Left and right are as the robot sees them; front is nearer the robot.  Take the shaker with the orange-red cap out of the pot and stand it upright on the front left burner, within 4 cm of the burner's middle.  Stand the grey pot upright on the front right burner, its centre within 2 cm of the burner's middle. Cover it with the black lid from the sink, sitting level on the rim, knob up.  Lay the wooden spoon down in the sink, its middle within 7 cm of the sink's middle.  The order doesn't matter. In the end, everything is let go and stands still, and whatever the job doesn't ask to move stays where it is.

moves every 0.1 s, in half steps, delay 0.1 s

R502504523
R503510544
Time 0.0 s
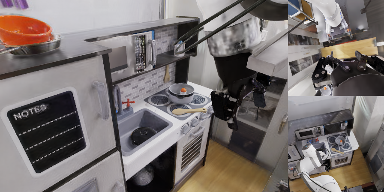C529 R557566331535594493418527450088e627470268

R504514573504500506476
R506518597505498509476
R507518608505498512479
R505512580505498507489
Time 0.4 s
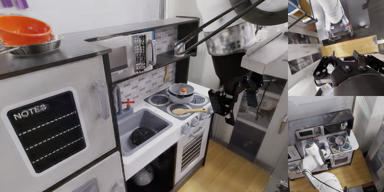C529 R557568340532595494416525451070e625470270

R502512581506498510474
R500510585508496511476
R502512599509496513476
R505510585508496511483
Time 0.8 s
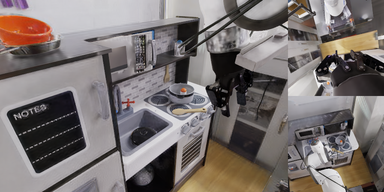C529 R558571351526596497415522452052e623469273

R506512588508496511481
R503512593508496511489
R503512602510496512491
R502510586508498511500
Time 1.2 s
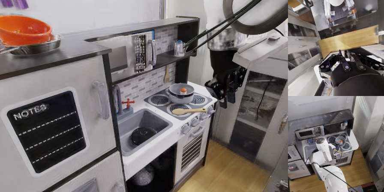C529 R558573363520598501414518452028e622469277

R503510589508498511500
R502510595508496511500
R504512605510496512500
R503510589509496509500
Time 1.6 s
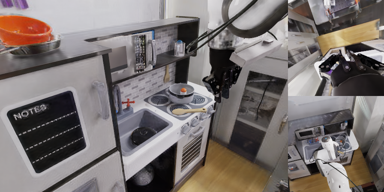C529 R559576374513599505413514453028e620469281

R504512591509496509500
R504512596508496511500
R503512606510496512500
R503510589506498510500
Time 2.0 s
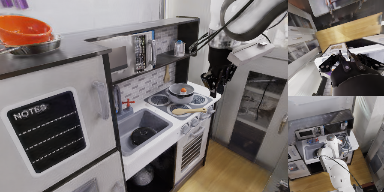C529 R560578386507599509412511453028e618469287

R502512590505498512500
R498514595507498512500
R498514604508498515500
R498512586507498512500
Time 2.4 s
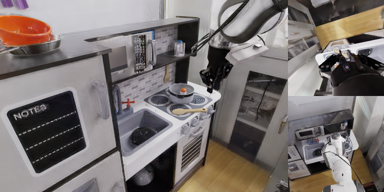C529 R561580398502599514412508453028e615470293

R498514590506498514500
R498514595506496514500
R498514604508496515500
R500512589507498512500
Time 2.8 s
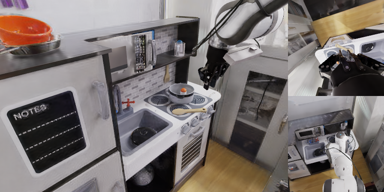C529 R561583410495598517412504453028e612471300

R499514593507498512500
R499514597508498515500
R499514606510498516500
R500512589507498512500
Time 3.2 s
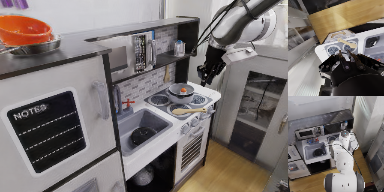C529 R562585422489597521412500453028e610473307

R500512585506498510500
R498510577505498507500
R497506574505496507500
R496504567505496507500
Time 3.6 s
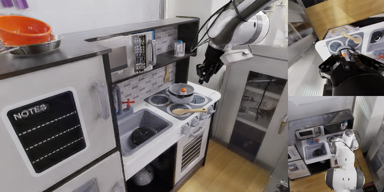C529 R563587432484596523412497453028e608476314

R496504558504498506500
R496502549504498504500
R494502544
R494500539
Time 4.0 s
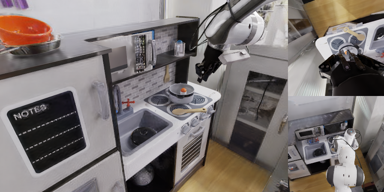C529 R563589438483596524412496453028e606478319

R495500538
R495500538
R496500536
R495498529
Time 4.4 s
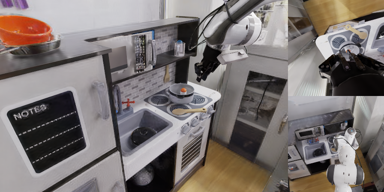C529 R563589441483595525412496452028e606480321

R496498522
R494496517
R496496513
R494494513
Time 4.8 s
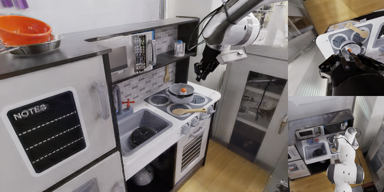C529 R563590443483595525412497452028e605481322

R495494511
R495496511
R496498507
hold
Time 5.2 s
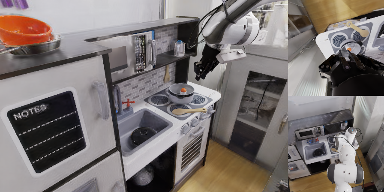C529 R563589444482595525412496452028e605481323

hold
hold
R500500496
R502500496
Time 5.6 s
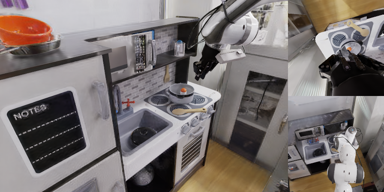C529 R562589445481595525413496452028e605481324

R502500496
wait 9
R493500514
R486504529
R476526548500504500500
R469550563
R470558556
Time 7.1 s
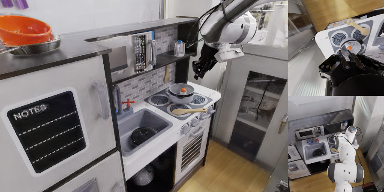C529 R561589447481595525413496451028e604483325

R470568552500506500500
R472564547502508501500
R474556543502508501500
R480550537504506502500
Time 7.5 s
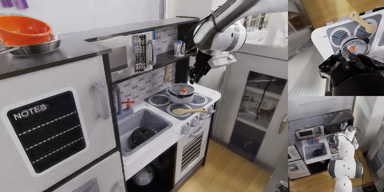C529 R558598452482595523412495452028e601488332

R482544531504506502500
R487538527504506502500
R488526523504504502500
R489522522506504501500
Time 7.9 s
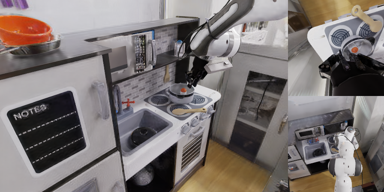C529 R557604454482596523412495453028e600492336

R490520520506504501500
R491522518506504501500
R496522513504504502500
R499522511504504502500
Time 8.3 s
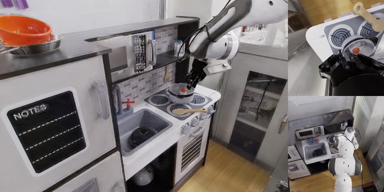C529 R556606455482596523412495453028e599493337

R499518511504504502500
R497514510506504501500
R495510511506502501500
R494508508
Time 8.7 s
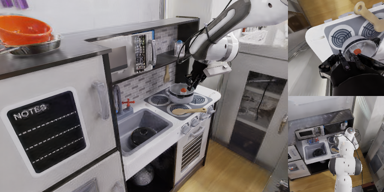C529 R557608455482596523412495453028e599494338

R496508507
R496508507
R497508505
R499506502
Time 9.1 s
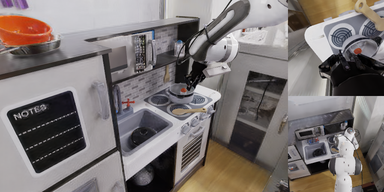C529 R556608456481595525412495453028e599494338

hold
hold
hold
hold
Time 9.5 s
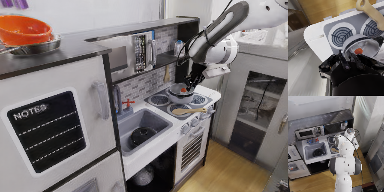C529 R556609456481595526412495453028e599495339

hold
hold
hold
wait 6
R501498498500500500472
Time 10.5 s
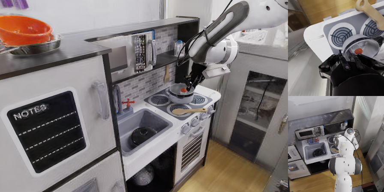C529 R556609456481595526411495454028e599495339

R501500498500500500472
R500500500500500500475
R500500500500500500485
R500500500500500500493
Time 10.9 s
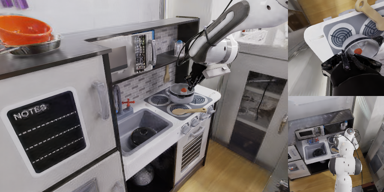C529 R556609456481595526411495454007e599495338

R500500500500500500493
R500500500500500500493
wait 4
R505484503500498500493
R510468503500496500493
R535462506500484500493
R559462507498470499493
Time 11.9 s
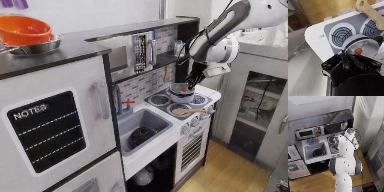C529 R557607457481595526411495454007e600494338

R555472503496472498493
R559482502496470498493
R548490502497470501493
R533494501497472501493
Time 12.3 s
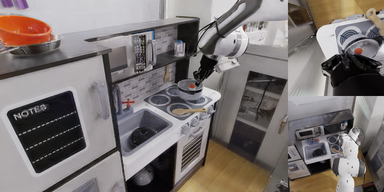C529 R566604458480595524418497444007e605492338

R529500501496478503493
R521504502496482503493
R516504504498484504493
R507504504497488505493
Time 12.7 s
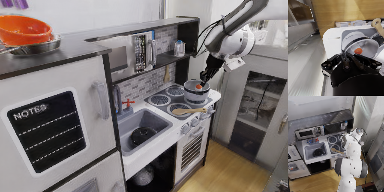C529 R573604458479595522423497436007e609492339

R499510502497492505493
R493514501497494505493
R490520502498494504493
R491518505498496504493
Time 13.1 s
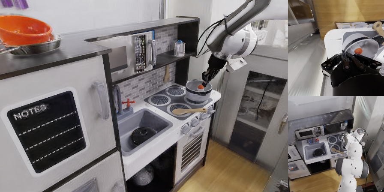C529 R574605458478595521425497434007e610492339

R492520507
R493520510
R493516510
R492512512
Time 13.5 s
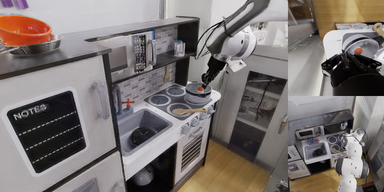C529 R574607457478595520425496434007e610493340

R493508514
R493506514
R493504514
R493504514
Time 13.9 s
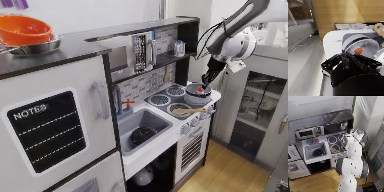C529 R574608457477595520425496434007e610493340

R494504513
R496504513
R496502512
R497500510
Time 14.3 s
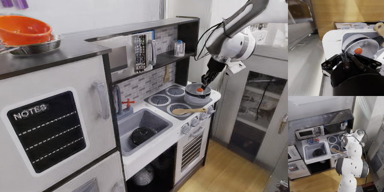C529 R573609457476595520426495433007e610494340

R499500506
hold
hold
hold
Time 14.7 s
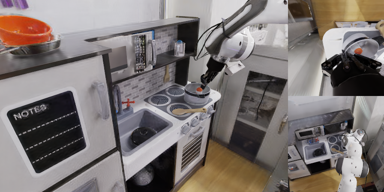C529 R573609459476595521426495433007e609495341

hold
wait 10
R502498496498500499518
R501496498498500499518
R503478495498500499518
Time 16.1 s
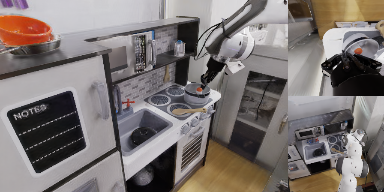C529 R573609459476595520426495433009e609494341

R504460496500500500515
R507426490500500496506
R509400482497500492500
R499402470495502488510
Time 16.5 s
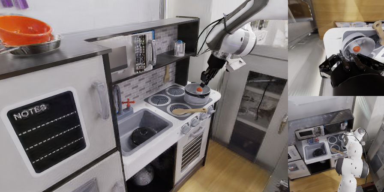C529 R573603458475595519426495432026e610493339

R487416458495504487510
R477460455496504485521
R475500456496504485513
R480526459497504487511
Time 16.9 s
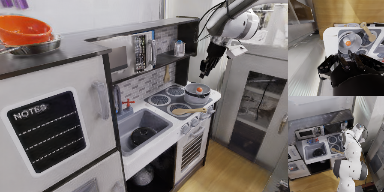C529 R570591454479596517426496432042e609488333

R488532465496504489500
R496526476498504490500
R501520485502504492507
R500518487502504492507
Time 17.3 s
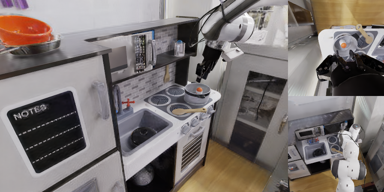C529 R566594450482597514426496433049e606487332

R499520488504504493507
R498520490504504493500
R497520492504504493500
R498518495505504494500
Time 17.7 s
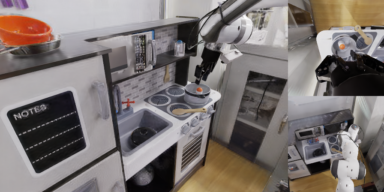C529 R565596448483598513426496433056e606487332

R501514498505504494500
R504512502505504494500
R505510503506502496500
R507510504506502496500
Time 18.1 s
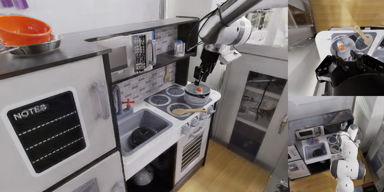C529 R564597447484598513426497433056e605487332

R507510504506502496500
R506508501504502496500
R503506499
hold
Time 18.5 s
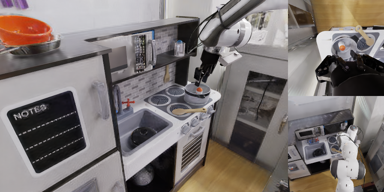C529 R565598447486598515425499434056e605487332

hold
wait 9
R498516504
R495532506
R495534506
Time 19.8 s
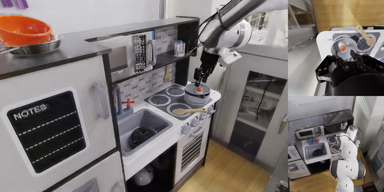C529 R565598447486598516425500434056e605487332

R494544508
R493546510
R493546510
R494536508
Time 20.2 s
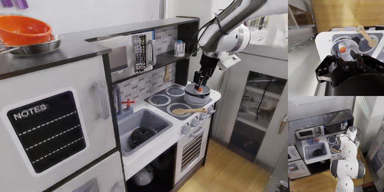C529 R565603447487598515425500434056e605488334

R494532508
R493528510
R491528509
R491524509
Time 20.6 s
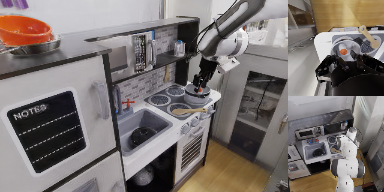C529 R565606448487598515425500434056e604490335

R495524506
R497524501
R499524502
R499520502
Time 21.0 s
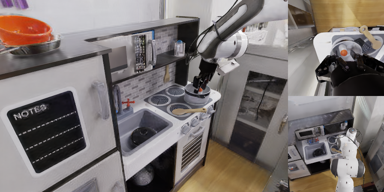C529 R565608447487598516425500434056e604490336

R498516504
R497512505
R497512505
R496512507
R497512505
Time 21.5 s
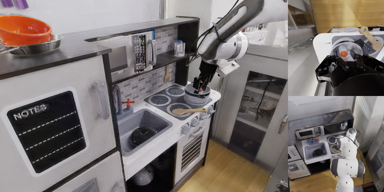C529 R565609447487598516425501434056e604491336

R496508504
R496504504
R496500504
R496496504
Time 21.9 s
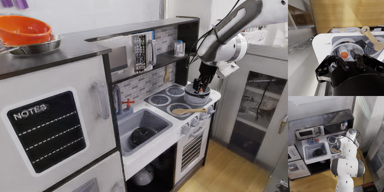C529 R565611447487598516425501434056e604491336

R497496505
R498496504
R498498504
hold
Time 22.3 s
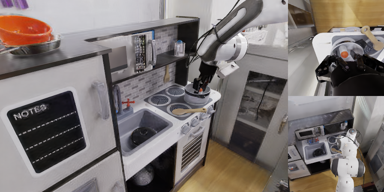C529 R565610448487598516425501434056e604491337

hold
hold
hold
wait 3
R499500497498500499460
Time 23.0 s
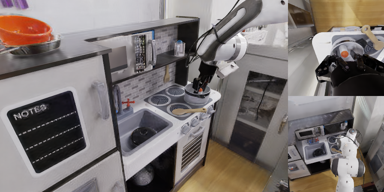C529 R565610448486598516425500434056e604492337

R499500497498500499460
R501500498500500500460
R501500498500500500460
R501500498500500500466
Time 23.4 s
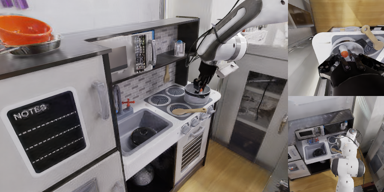C529 R565610448486598516425500434032e604492337

R501500498500500500470
R501500498500500500470
R501500498500500500470
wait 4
R501478498
R501456498
R501412498500504500490
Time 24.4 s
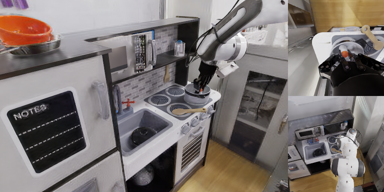C529 R565610448486598516425500434030e604491336

R501374498500508500490
R488364488500514500490
R474370476501518498490
R453412459499520497490
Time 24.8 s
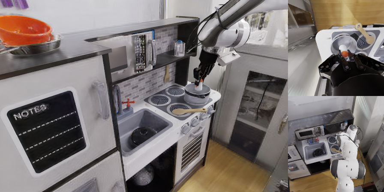C529 R563595448485598516424498436030e605487332

R438450449500520496490
R431480446501520494490
R457496456501516494490
R460498455502516492490
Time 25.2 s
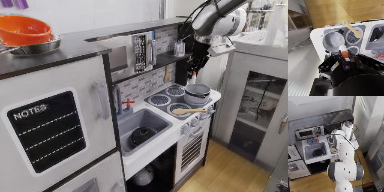C529 R551586442485598516419497441030e603484327

R459496457504516493490
R448492452504518493490
R446514451504520496490
R452534454504520496490
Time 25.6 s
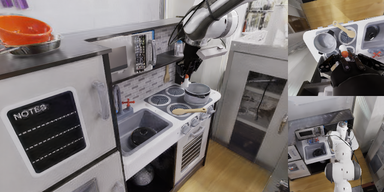C529 R542587436487598515416497447030e600483325

R473534469506516496490
R494554486507514495490
R507564499507512495490
R513572506507512495490
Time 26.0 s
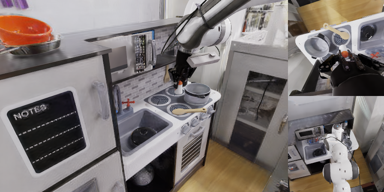C529 R535593431488598515412497452030e597484324

R510554507506510496490
R507546508508506497490
R505536507508504497490
R506532505508504497490
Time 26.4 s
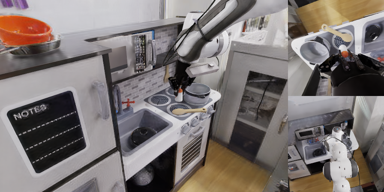C529 R536602431489598515411497454030e596486327

R506528505506504496490
R504524504506504496490
R504522504506504496490
R504520506508504497490
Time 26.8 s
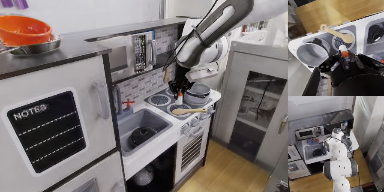C529 R536606431489598515411497454030e595488328

R504518506508504497490
R504518504506504496490
R504518504506504496490
R504512504506504496490
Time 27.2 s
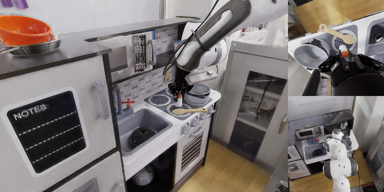C529 R536609431489598515411497454030e594489329

R504508504508504497490
R504504504508504497490
R504500504506504496490
R505500503506504496490
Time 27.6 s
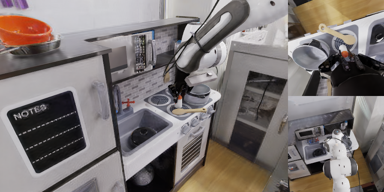C529 R536610431489598516411497455030e594489330

R504500504506504496490
R504500502506502496490
hold
hold
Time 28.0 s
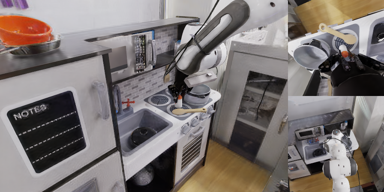C529 R536610432490598518410499456030e593489330

R504498500
R504496500
R503496499
R501496498
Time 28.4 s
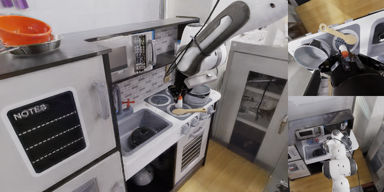C529 R537611432491598519410500456030e593489329

R499496497
R499496497
R499496497
hold
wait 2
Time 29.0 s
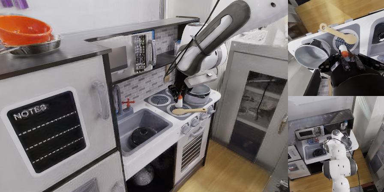C529 R537610432491598519410500456030e593489329

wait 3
R500500500499500502518
R500498500499500502518
R501478498499500502518
R503458495499500502511
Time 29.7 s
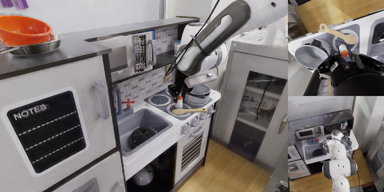C529 R537610432491598519410500456041e593488329

R504424491499498502500
R508398484499496502500
R503400468501492503500
R497416452503490504500
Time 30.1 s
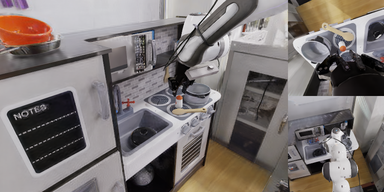C529 R537600432490597521410500456048e596485325

R485464430504486504500
R476506419504486504500
R471530423504486504500
R459542430507486504500
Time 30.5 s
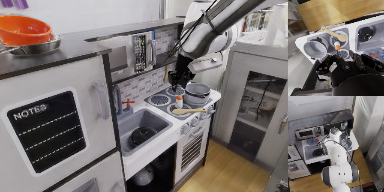C529 R534592423487597522413499451048e599479317

R451544438509488504500
R442542442509488504500
R455530460506492505500
R453530463506492505500
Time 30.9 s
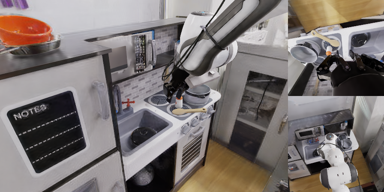C529 R526599412483596524417499445048e598479315

R447532467508492506500
R438540463508492506500
R447536472506494505500
R442542473506494505500
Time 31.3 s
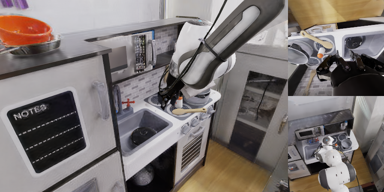C529 R519602405480594526420499440048e596479314

R436544477508494506500
R427548475508492506500
R441542484506494505500
R445538493504496504500
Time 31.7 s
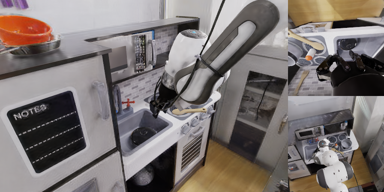C529 R510607399476593528423499436048e592481315

R453532506505498503500
R454528513505498503500
R452526516505498503500
R454524520505500503500
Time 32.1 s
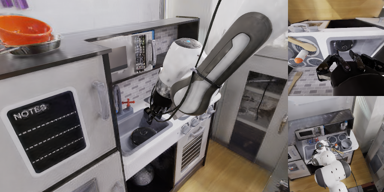C529 R504611395474592528425499434048e588483316

R460522522
R464520522
R466518523
R466518523
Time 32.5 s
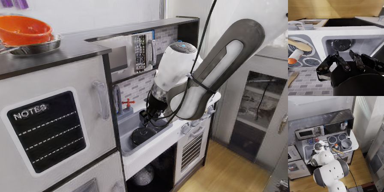C529 R500613394474592529425499434048e585484316

R466518523
R469518522
R475516523
R481514524
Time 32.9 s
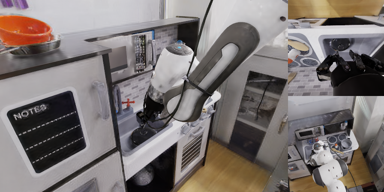C529 R498614394473592529425499434048e583486316

R484512523
R486510524
R486510520
R488508514
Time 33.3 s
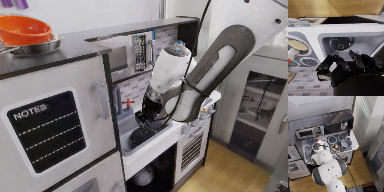C529 R496614396474592530425500434048e582487317

R494506508
hold
hold
R504496497
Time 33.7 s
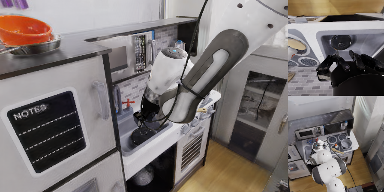C529 R495616397473591530425500434048e580488318

R502496496
R504496497
R504496497
R504496497
R504496497
R504496497
R504496497
R504496497
R504498496
R504498496
R504500496
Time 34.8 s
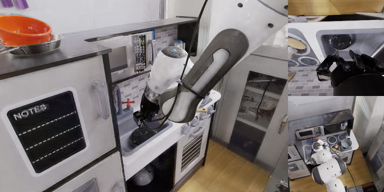C529 R495615398473591531425500434048e580488318

R504502496
R504502496
R504502496
hold
hold
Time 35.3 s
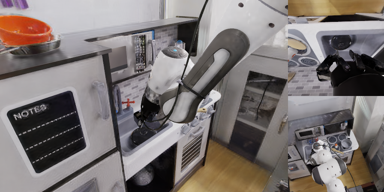C529 R495615397473591530425500434048e581488318

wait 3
R495520506
R491540513500498500500
R491540513
R487550518
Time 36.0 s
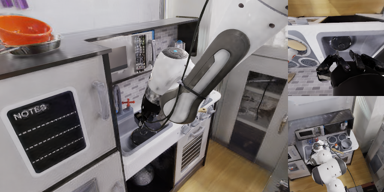C529 R496617396474592530425500434048e580488318

R482550522
R480550528
R479542530
R479538530
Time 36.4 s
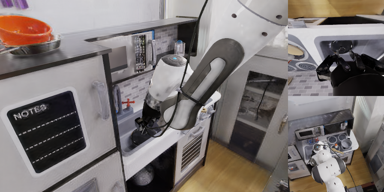C529 R496622396474592529425500434048e578491320

R480534528
R480532526
R481528524
R483528521
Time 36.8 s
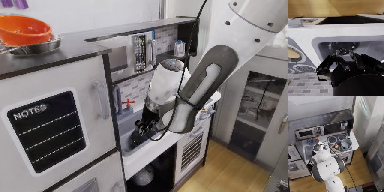C529 R496626397474592529425500434048e576493322

R487528518
R488524516
R488520516
R486516515
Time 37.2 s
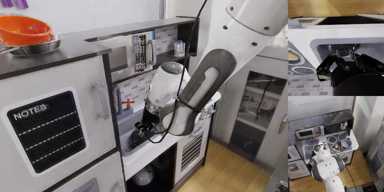C529 R496628397474592529425500434048e576494323

R486514515
R486512515
R488512514
R489510513
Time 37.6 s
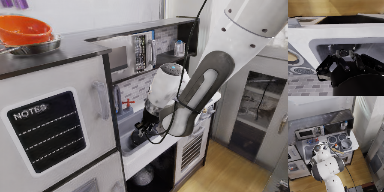C529 R495629398474592530425500434048e575495323

R494506508
R496502504
hold
hold
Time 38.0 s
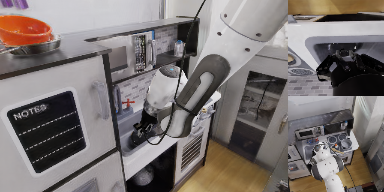C529 R494630400473591530425500434048e574497324

R504496497
R504498497
R504498497
R504498497
R504498497
R504498497
R504498497
R504498497
R504498497
R504498497
R504498497
R504498497
R504498497
R504498497
R504498497
R504498497500500500460
R502498496500500500460
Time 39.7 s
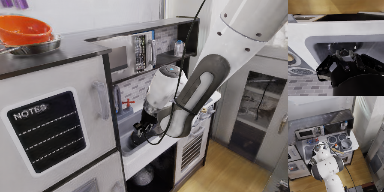C529 R494630400473591530425500434046e574497324

R501498498500500500460
R501500498500500500465
R500500500500500500471
R500500500500500500471
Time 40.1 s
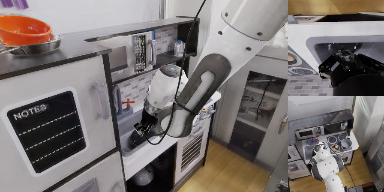C529 R494629399473591530425500434030e574497324

R500500500500500500471
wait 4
R500480500
R500458500
R500416500
R504382497
R520358496
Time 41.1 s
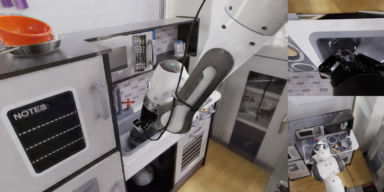C529 R493623400473591531425500434030e577494322

R537348494
R564380492
R583414490
R589446488
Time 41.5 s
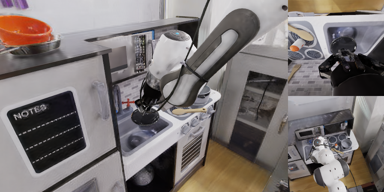C529 R498602402473591532425501434030e587484316

R590470493
R590480502
R589482509
R564486507
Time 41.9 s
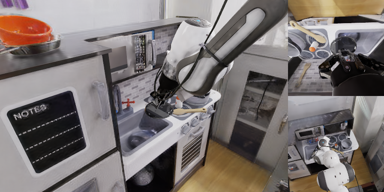C529 R512597403474591532424501435030e596478312

R557484515
R558482522
R566480533
R552482526
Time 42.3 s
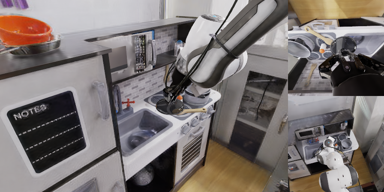C529 R524595407474591531424501434030e601476310

R552482530
R550480534
R557480542
R543482535
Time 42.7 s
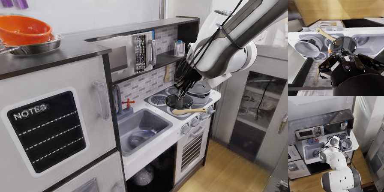C529 R534593412474591532424501435030e604475310

R543482539
R543480544
R549476554497496505490
R535478546497496505490
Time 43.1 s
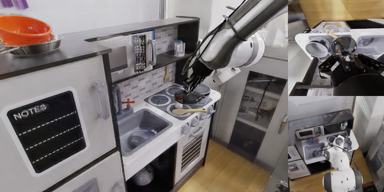C529 R544592418475591532424502435030e607474309

R533476554
R530476562
R536476571
R523482563
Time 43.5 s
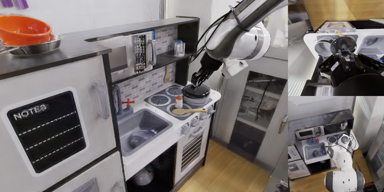C529 R553589424475591531425502434030e609474310

R519486574
R514490585
R515492597
R509496585
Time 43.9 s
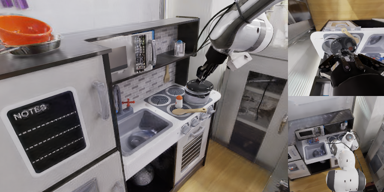C529 R559586432475591531425502434030e610475313

R503510580
R496520572
R491524567
R491524563
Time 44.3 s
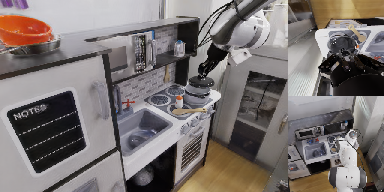C529 R563586440475592531425502434030e610478318

R490520555
R489520544
R487520536
R485522530
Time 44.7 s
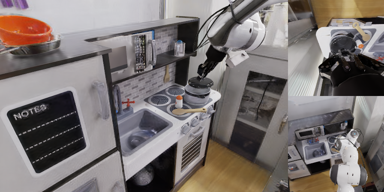C529 R564589445475592531425502434030e610480323

R486522529
R486522529
R488518530
R488512530
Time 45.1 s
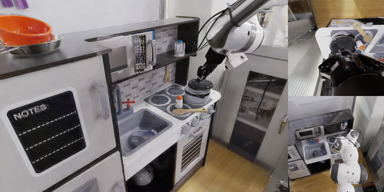C529 R564592445475592530425501434030e609481324

R486508529
R486504529
R486504529
R488504525
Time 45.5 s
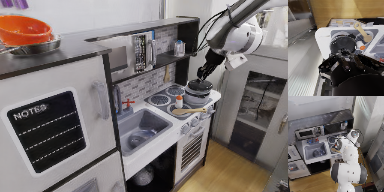C529 R563593446474592530425500434030e609482326

R489504517
R493504510
R494500504
hold
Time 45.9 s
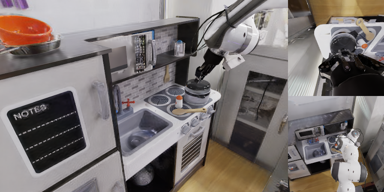C529 R562594449472591530425499433030e609483328

R499496497
R502498496
R503498495
R503498495
R503498495
R503498495
R503498495
R503498495
R503498495
R503498495
R503498495
R501498494
R501500494
R500500496
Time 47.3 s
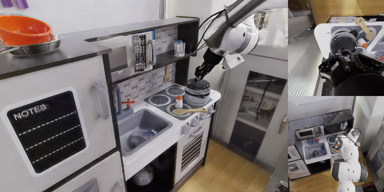C529 R562593449472591530425499433030e609483328

hold
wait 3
R500506500
R501512498
R501514498
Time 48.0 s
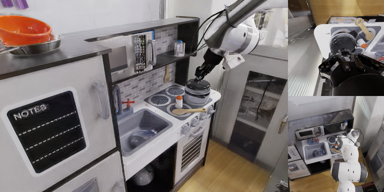C529 R562594448472591530425499433030e609483328

R500516500
R498518504
R499516506
R498516508
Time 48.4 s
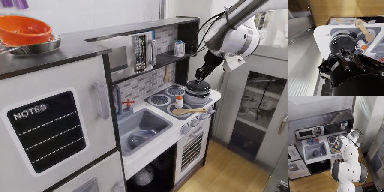C529 R562595447473591530425499433030e609483328

R498514508
R497514510
R497512510
R497512510
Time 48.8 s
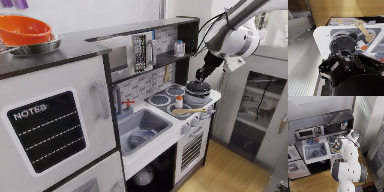C529 R562596447473591530425499434030e609483328

R496510512
R496510512
R497510510
R497506510
R497502510
R498500508
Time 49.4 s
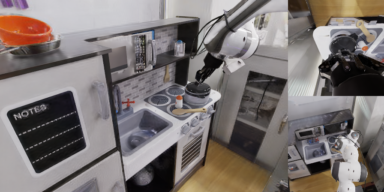C529 R562597447473591530425500433030e609484329

R498500508
R497500505
hold
hold
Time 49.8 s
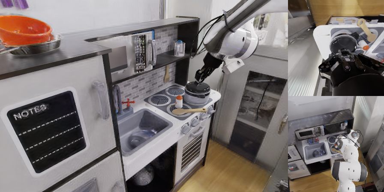C529 R562597449472591531425500433030e609484329

hold
hold
hold
hold
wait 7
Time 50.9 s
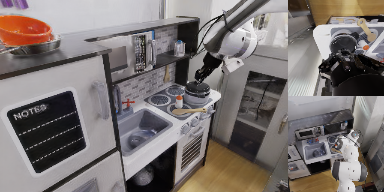C529 R562597449472591530425499433030e609484330

R502498496500500500517
R501496498500500500517
R505478494500500500517
R507458490501502498510
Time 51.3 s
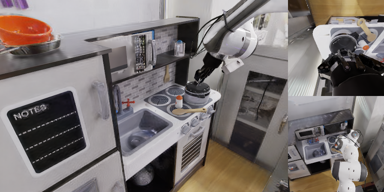C529 R562597449472591530425499433041e609484329

R512434475500490496500
R518418460497478492500
R521440444496466489500
R523468431496458485500
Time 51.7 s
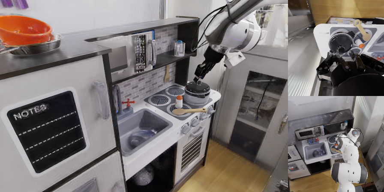C529 R562590446471592527430499429047e610482326

R515504425497452483500
R506528420497450483500
R497540420497450483500
R493542423497450483500
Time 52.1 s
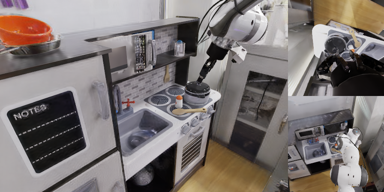C529 R561588437471594518449500414047e611479321

R491540428498450481500
R486536433498450481500
R481536439497450483500
R478536449497452483500
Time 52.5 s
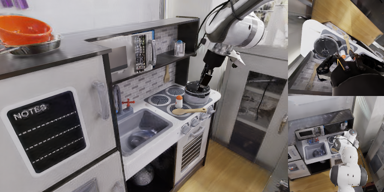C529 R558594427474596508473501404047e610479321

R484530465500464487500
R483530476501470489500
R484528483501474489500
R484526488500476491500
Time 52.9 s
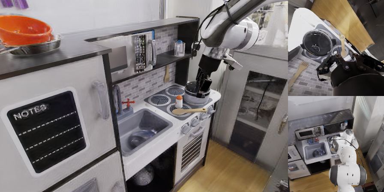C529 R554598421478597502492500400047e609479322

R487520494500482491500
R488516501501488494500
R489514504501492494500
R487514505503494495500
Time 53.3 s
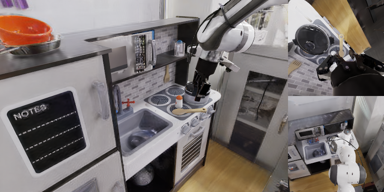C529 R552600418480598499500499400047e608480323

R485514504503494495500
R484516505503494495500
R488512507502496496500
R493510510
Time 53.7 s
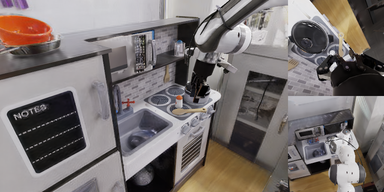C529 R549602417481598498503499400047e608481324

R497508510
R500506509
R500506509
R499504506
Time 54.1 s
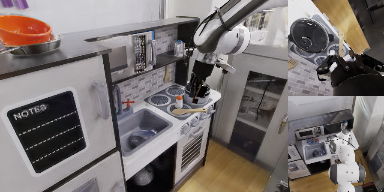C529 R549602417481598498504499400047e607481324

R499504506
R498502504
hold
hold
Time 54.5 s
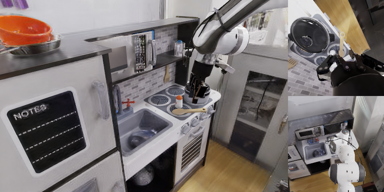C529 R549603418482598498505499400047e607482325

hold
hold
hold
R497520505
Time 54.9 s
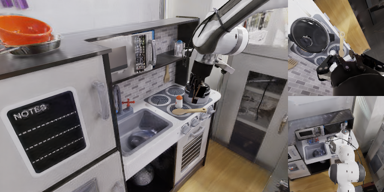C529 R549603418482598498504499400047e607482325

R492540507
R490540506
R491546505
R491542505
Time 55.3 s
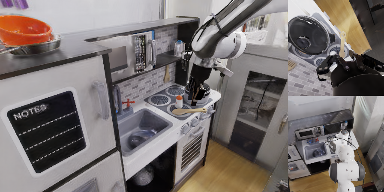C529 R548607419482598499504500400047e606483327

R493538505
R493528505
R495524506
R496520504
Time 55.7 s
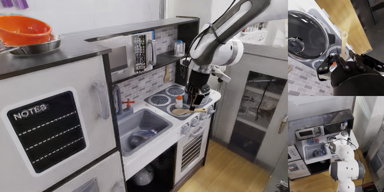C529 R547613419482598499504499400047e605486330

R496520504
R496516503
R500516500
R504514497
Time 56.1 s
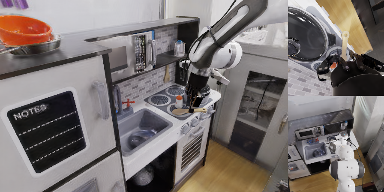C529 R546615419482598499504499400047e604487331

R504512496
R504508496
R504506496
R504504496
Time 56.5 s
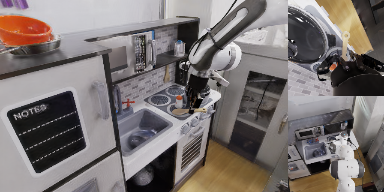C529 R547617419482598499503499400047e604487332

R504502496
R503502495
R503502495
R503502495
R504502493
R503502495
R503500495
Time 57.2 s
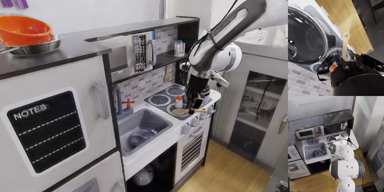C529 R547617419482598499503500400047e604487332

R502498496
R501496498
R501494498
R501494498
R501494498
R501496498
R501496498
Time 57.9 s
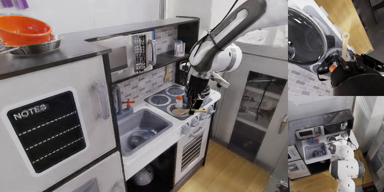C529 R547618419482598499503500400047e604487332

hold
hold
hold
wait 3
R500500500500500500460
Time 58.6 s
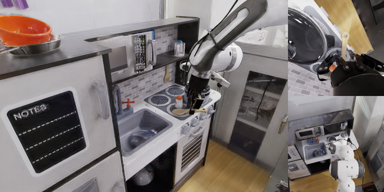C529 R547617418482598499504500400047e604487332

R500500500500500500460
R500500500500500500460
R500500500500500500466
R500500500500500500476
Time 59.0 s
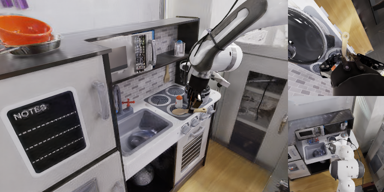C529 R547617418482598499504500400023e604487332

R500500500500500500479
R500500500500500500479
R500500500500500500479
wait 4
R499486497
R499472497
R494466486500504500490
R489466472498508499490
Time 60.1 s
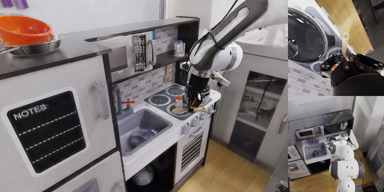C529 R547616419482598500504501400022e605486331

R482476451497520501490
R475484438496532500490
R467490432495544502490
R460492433498552504490
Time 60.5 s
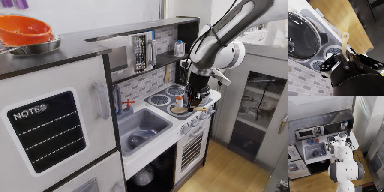C529 R545612413483599500496500400022e604483327

R448492443498556504490
R443492454497558505490
R437492464497560505490
R436492472499562506490
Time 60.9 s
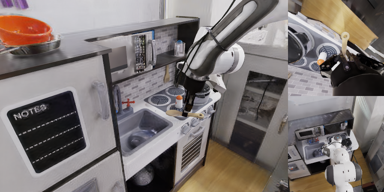C529 R537612405482598503471498404022e602481322

R434494476500562504490
R433494478498560504490
R435494479498560504490
R436494481499560502490
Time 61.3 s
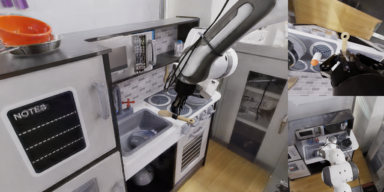C529 R527611400482598507445496417022e598480319

R436494484499560502490
R434496485499558502490
R431494490499558502490
R426496497501558503490
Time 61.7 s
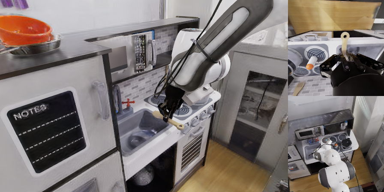C529 R518610395483598511424494435022e594481316

R422498508501560503490
R420502518499560502490
R418508526499558502490
R418512531497558501490
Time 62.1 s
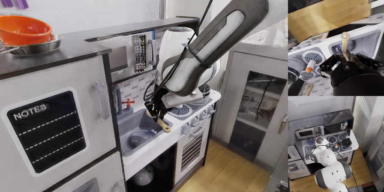C529 R508608393484598515409492459022e589481314

R421514532496556498490
R422514531496554498490
R434522530496548498490
R444530528499544497490
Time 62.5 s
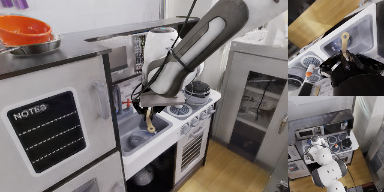C529 R498608394487598517402489484022e582485314

R461550525499544497490
R474566521497548496490
R482584518497542496490
R485590517499534497490
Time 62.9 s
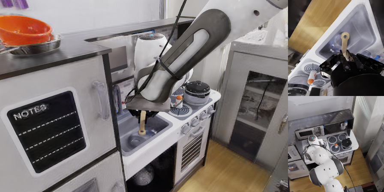C529 R494613395490598518401489506022e576490316

R482582518501524498490
R481572520503516499490
R479560519503510499490
R480550517503508499490
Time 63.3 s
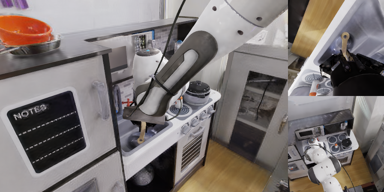C529 R495624395493598518402490516022e572495318

R481538515503506499490
R481534515504506502490
R481532515504506502490
R482532513
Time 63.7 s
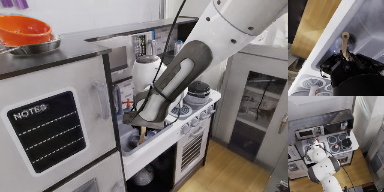C529 R494629396493598518402490517022e569497319

R485530513
R483530512
R483530512
R483524512
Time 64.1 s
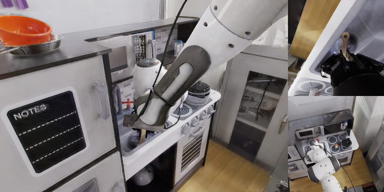C529 R494631396493598518402490517022e569499320

R483520512
R482516513
R483514512
R483512512
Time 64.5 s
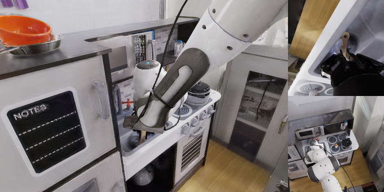C529 R494632396493598518402490517022e568500320

R486512511
R490510506
R494506504
hold
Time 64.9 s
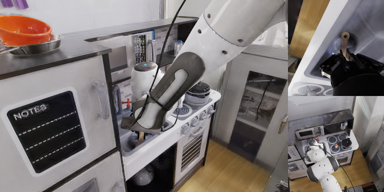C529 R492634397493598520402489519022e566501320

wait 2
R504498497
R504498497
R504498497
R504498497
R504498497
R504498497
R504498497
R504498497
R504498497
R504498497
R504498497
R504498497
R504498497
R504498497
R504498497498498499514
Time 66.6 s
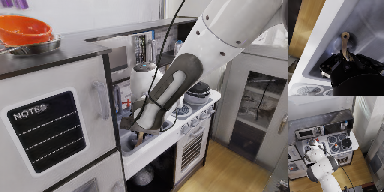C529 R492634398493598520402489519022e566502320

R504496497498498499512
R503478495498498499512
R504462493498498499505
R506428487
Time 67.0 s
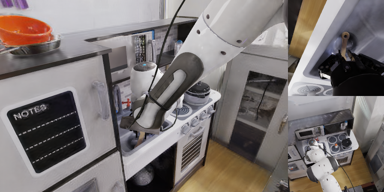C529 R492633398493598520402489519034e566501320

R506402483
R508392479500498500513
R510392476501498498513
R511414478501498498515
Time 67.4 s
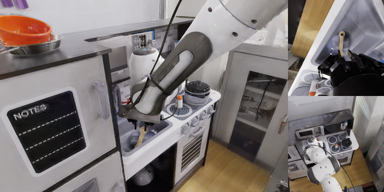C529 R492620397492598519403489520041e571495317

R512434481502498496506
R512464490502498496505
R509486495
R506500501504498496500
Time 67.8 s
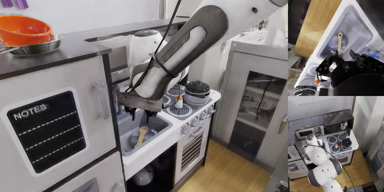C529 R493609394492598518403488520052e576489313

R505506503504498496500
R503504504504498496500
R500502504
R497502505
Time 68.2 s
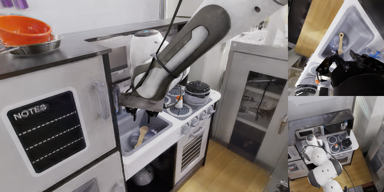C529 R494609394493598518402489519052e576488313

R497502505
R497502505
R496502503
R496502503
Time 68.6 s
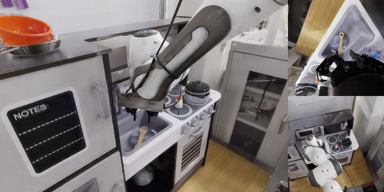C529 R494609394494598519402490518052e576488312

R496502503
R496502503
R496502503
R496502503
R496502503
R496500504
R496500504
R496500504
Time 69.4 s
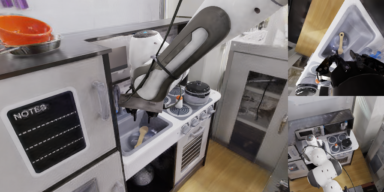C529 R494610394494598519402490519052e576488312

R496500503
hold
hold
hold
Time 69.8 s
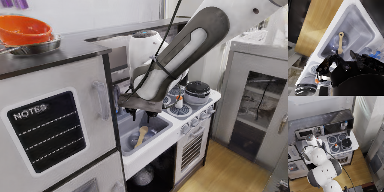C529 R493610394494598519402490519052e575489312

hold
hold
hold
hold
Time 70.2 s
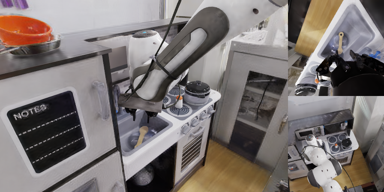C529 R493610394494598519402490519052e575489313

hold
hold
hold
hold
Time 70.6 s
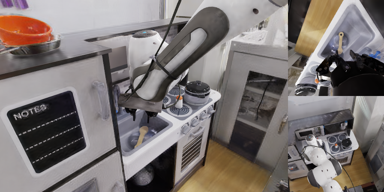C529 R493610394494598519402490519052e575489313

hold
hold
hold
hold
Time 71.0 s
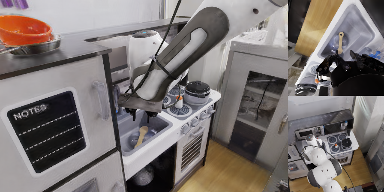C529 R493610394494598519402490519052e575489313

done
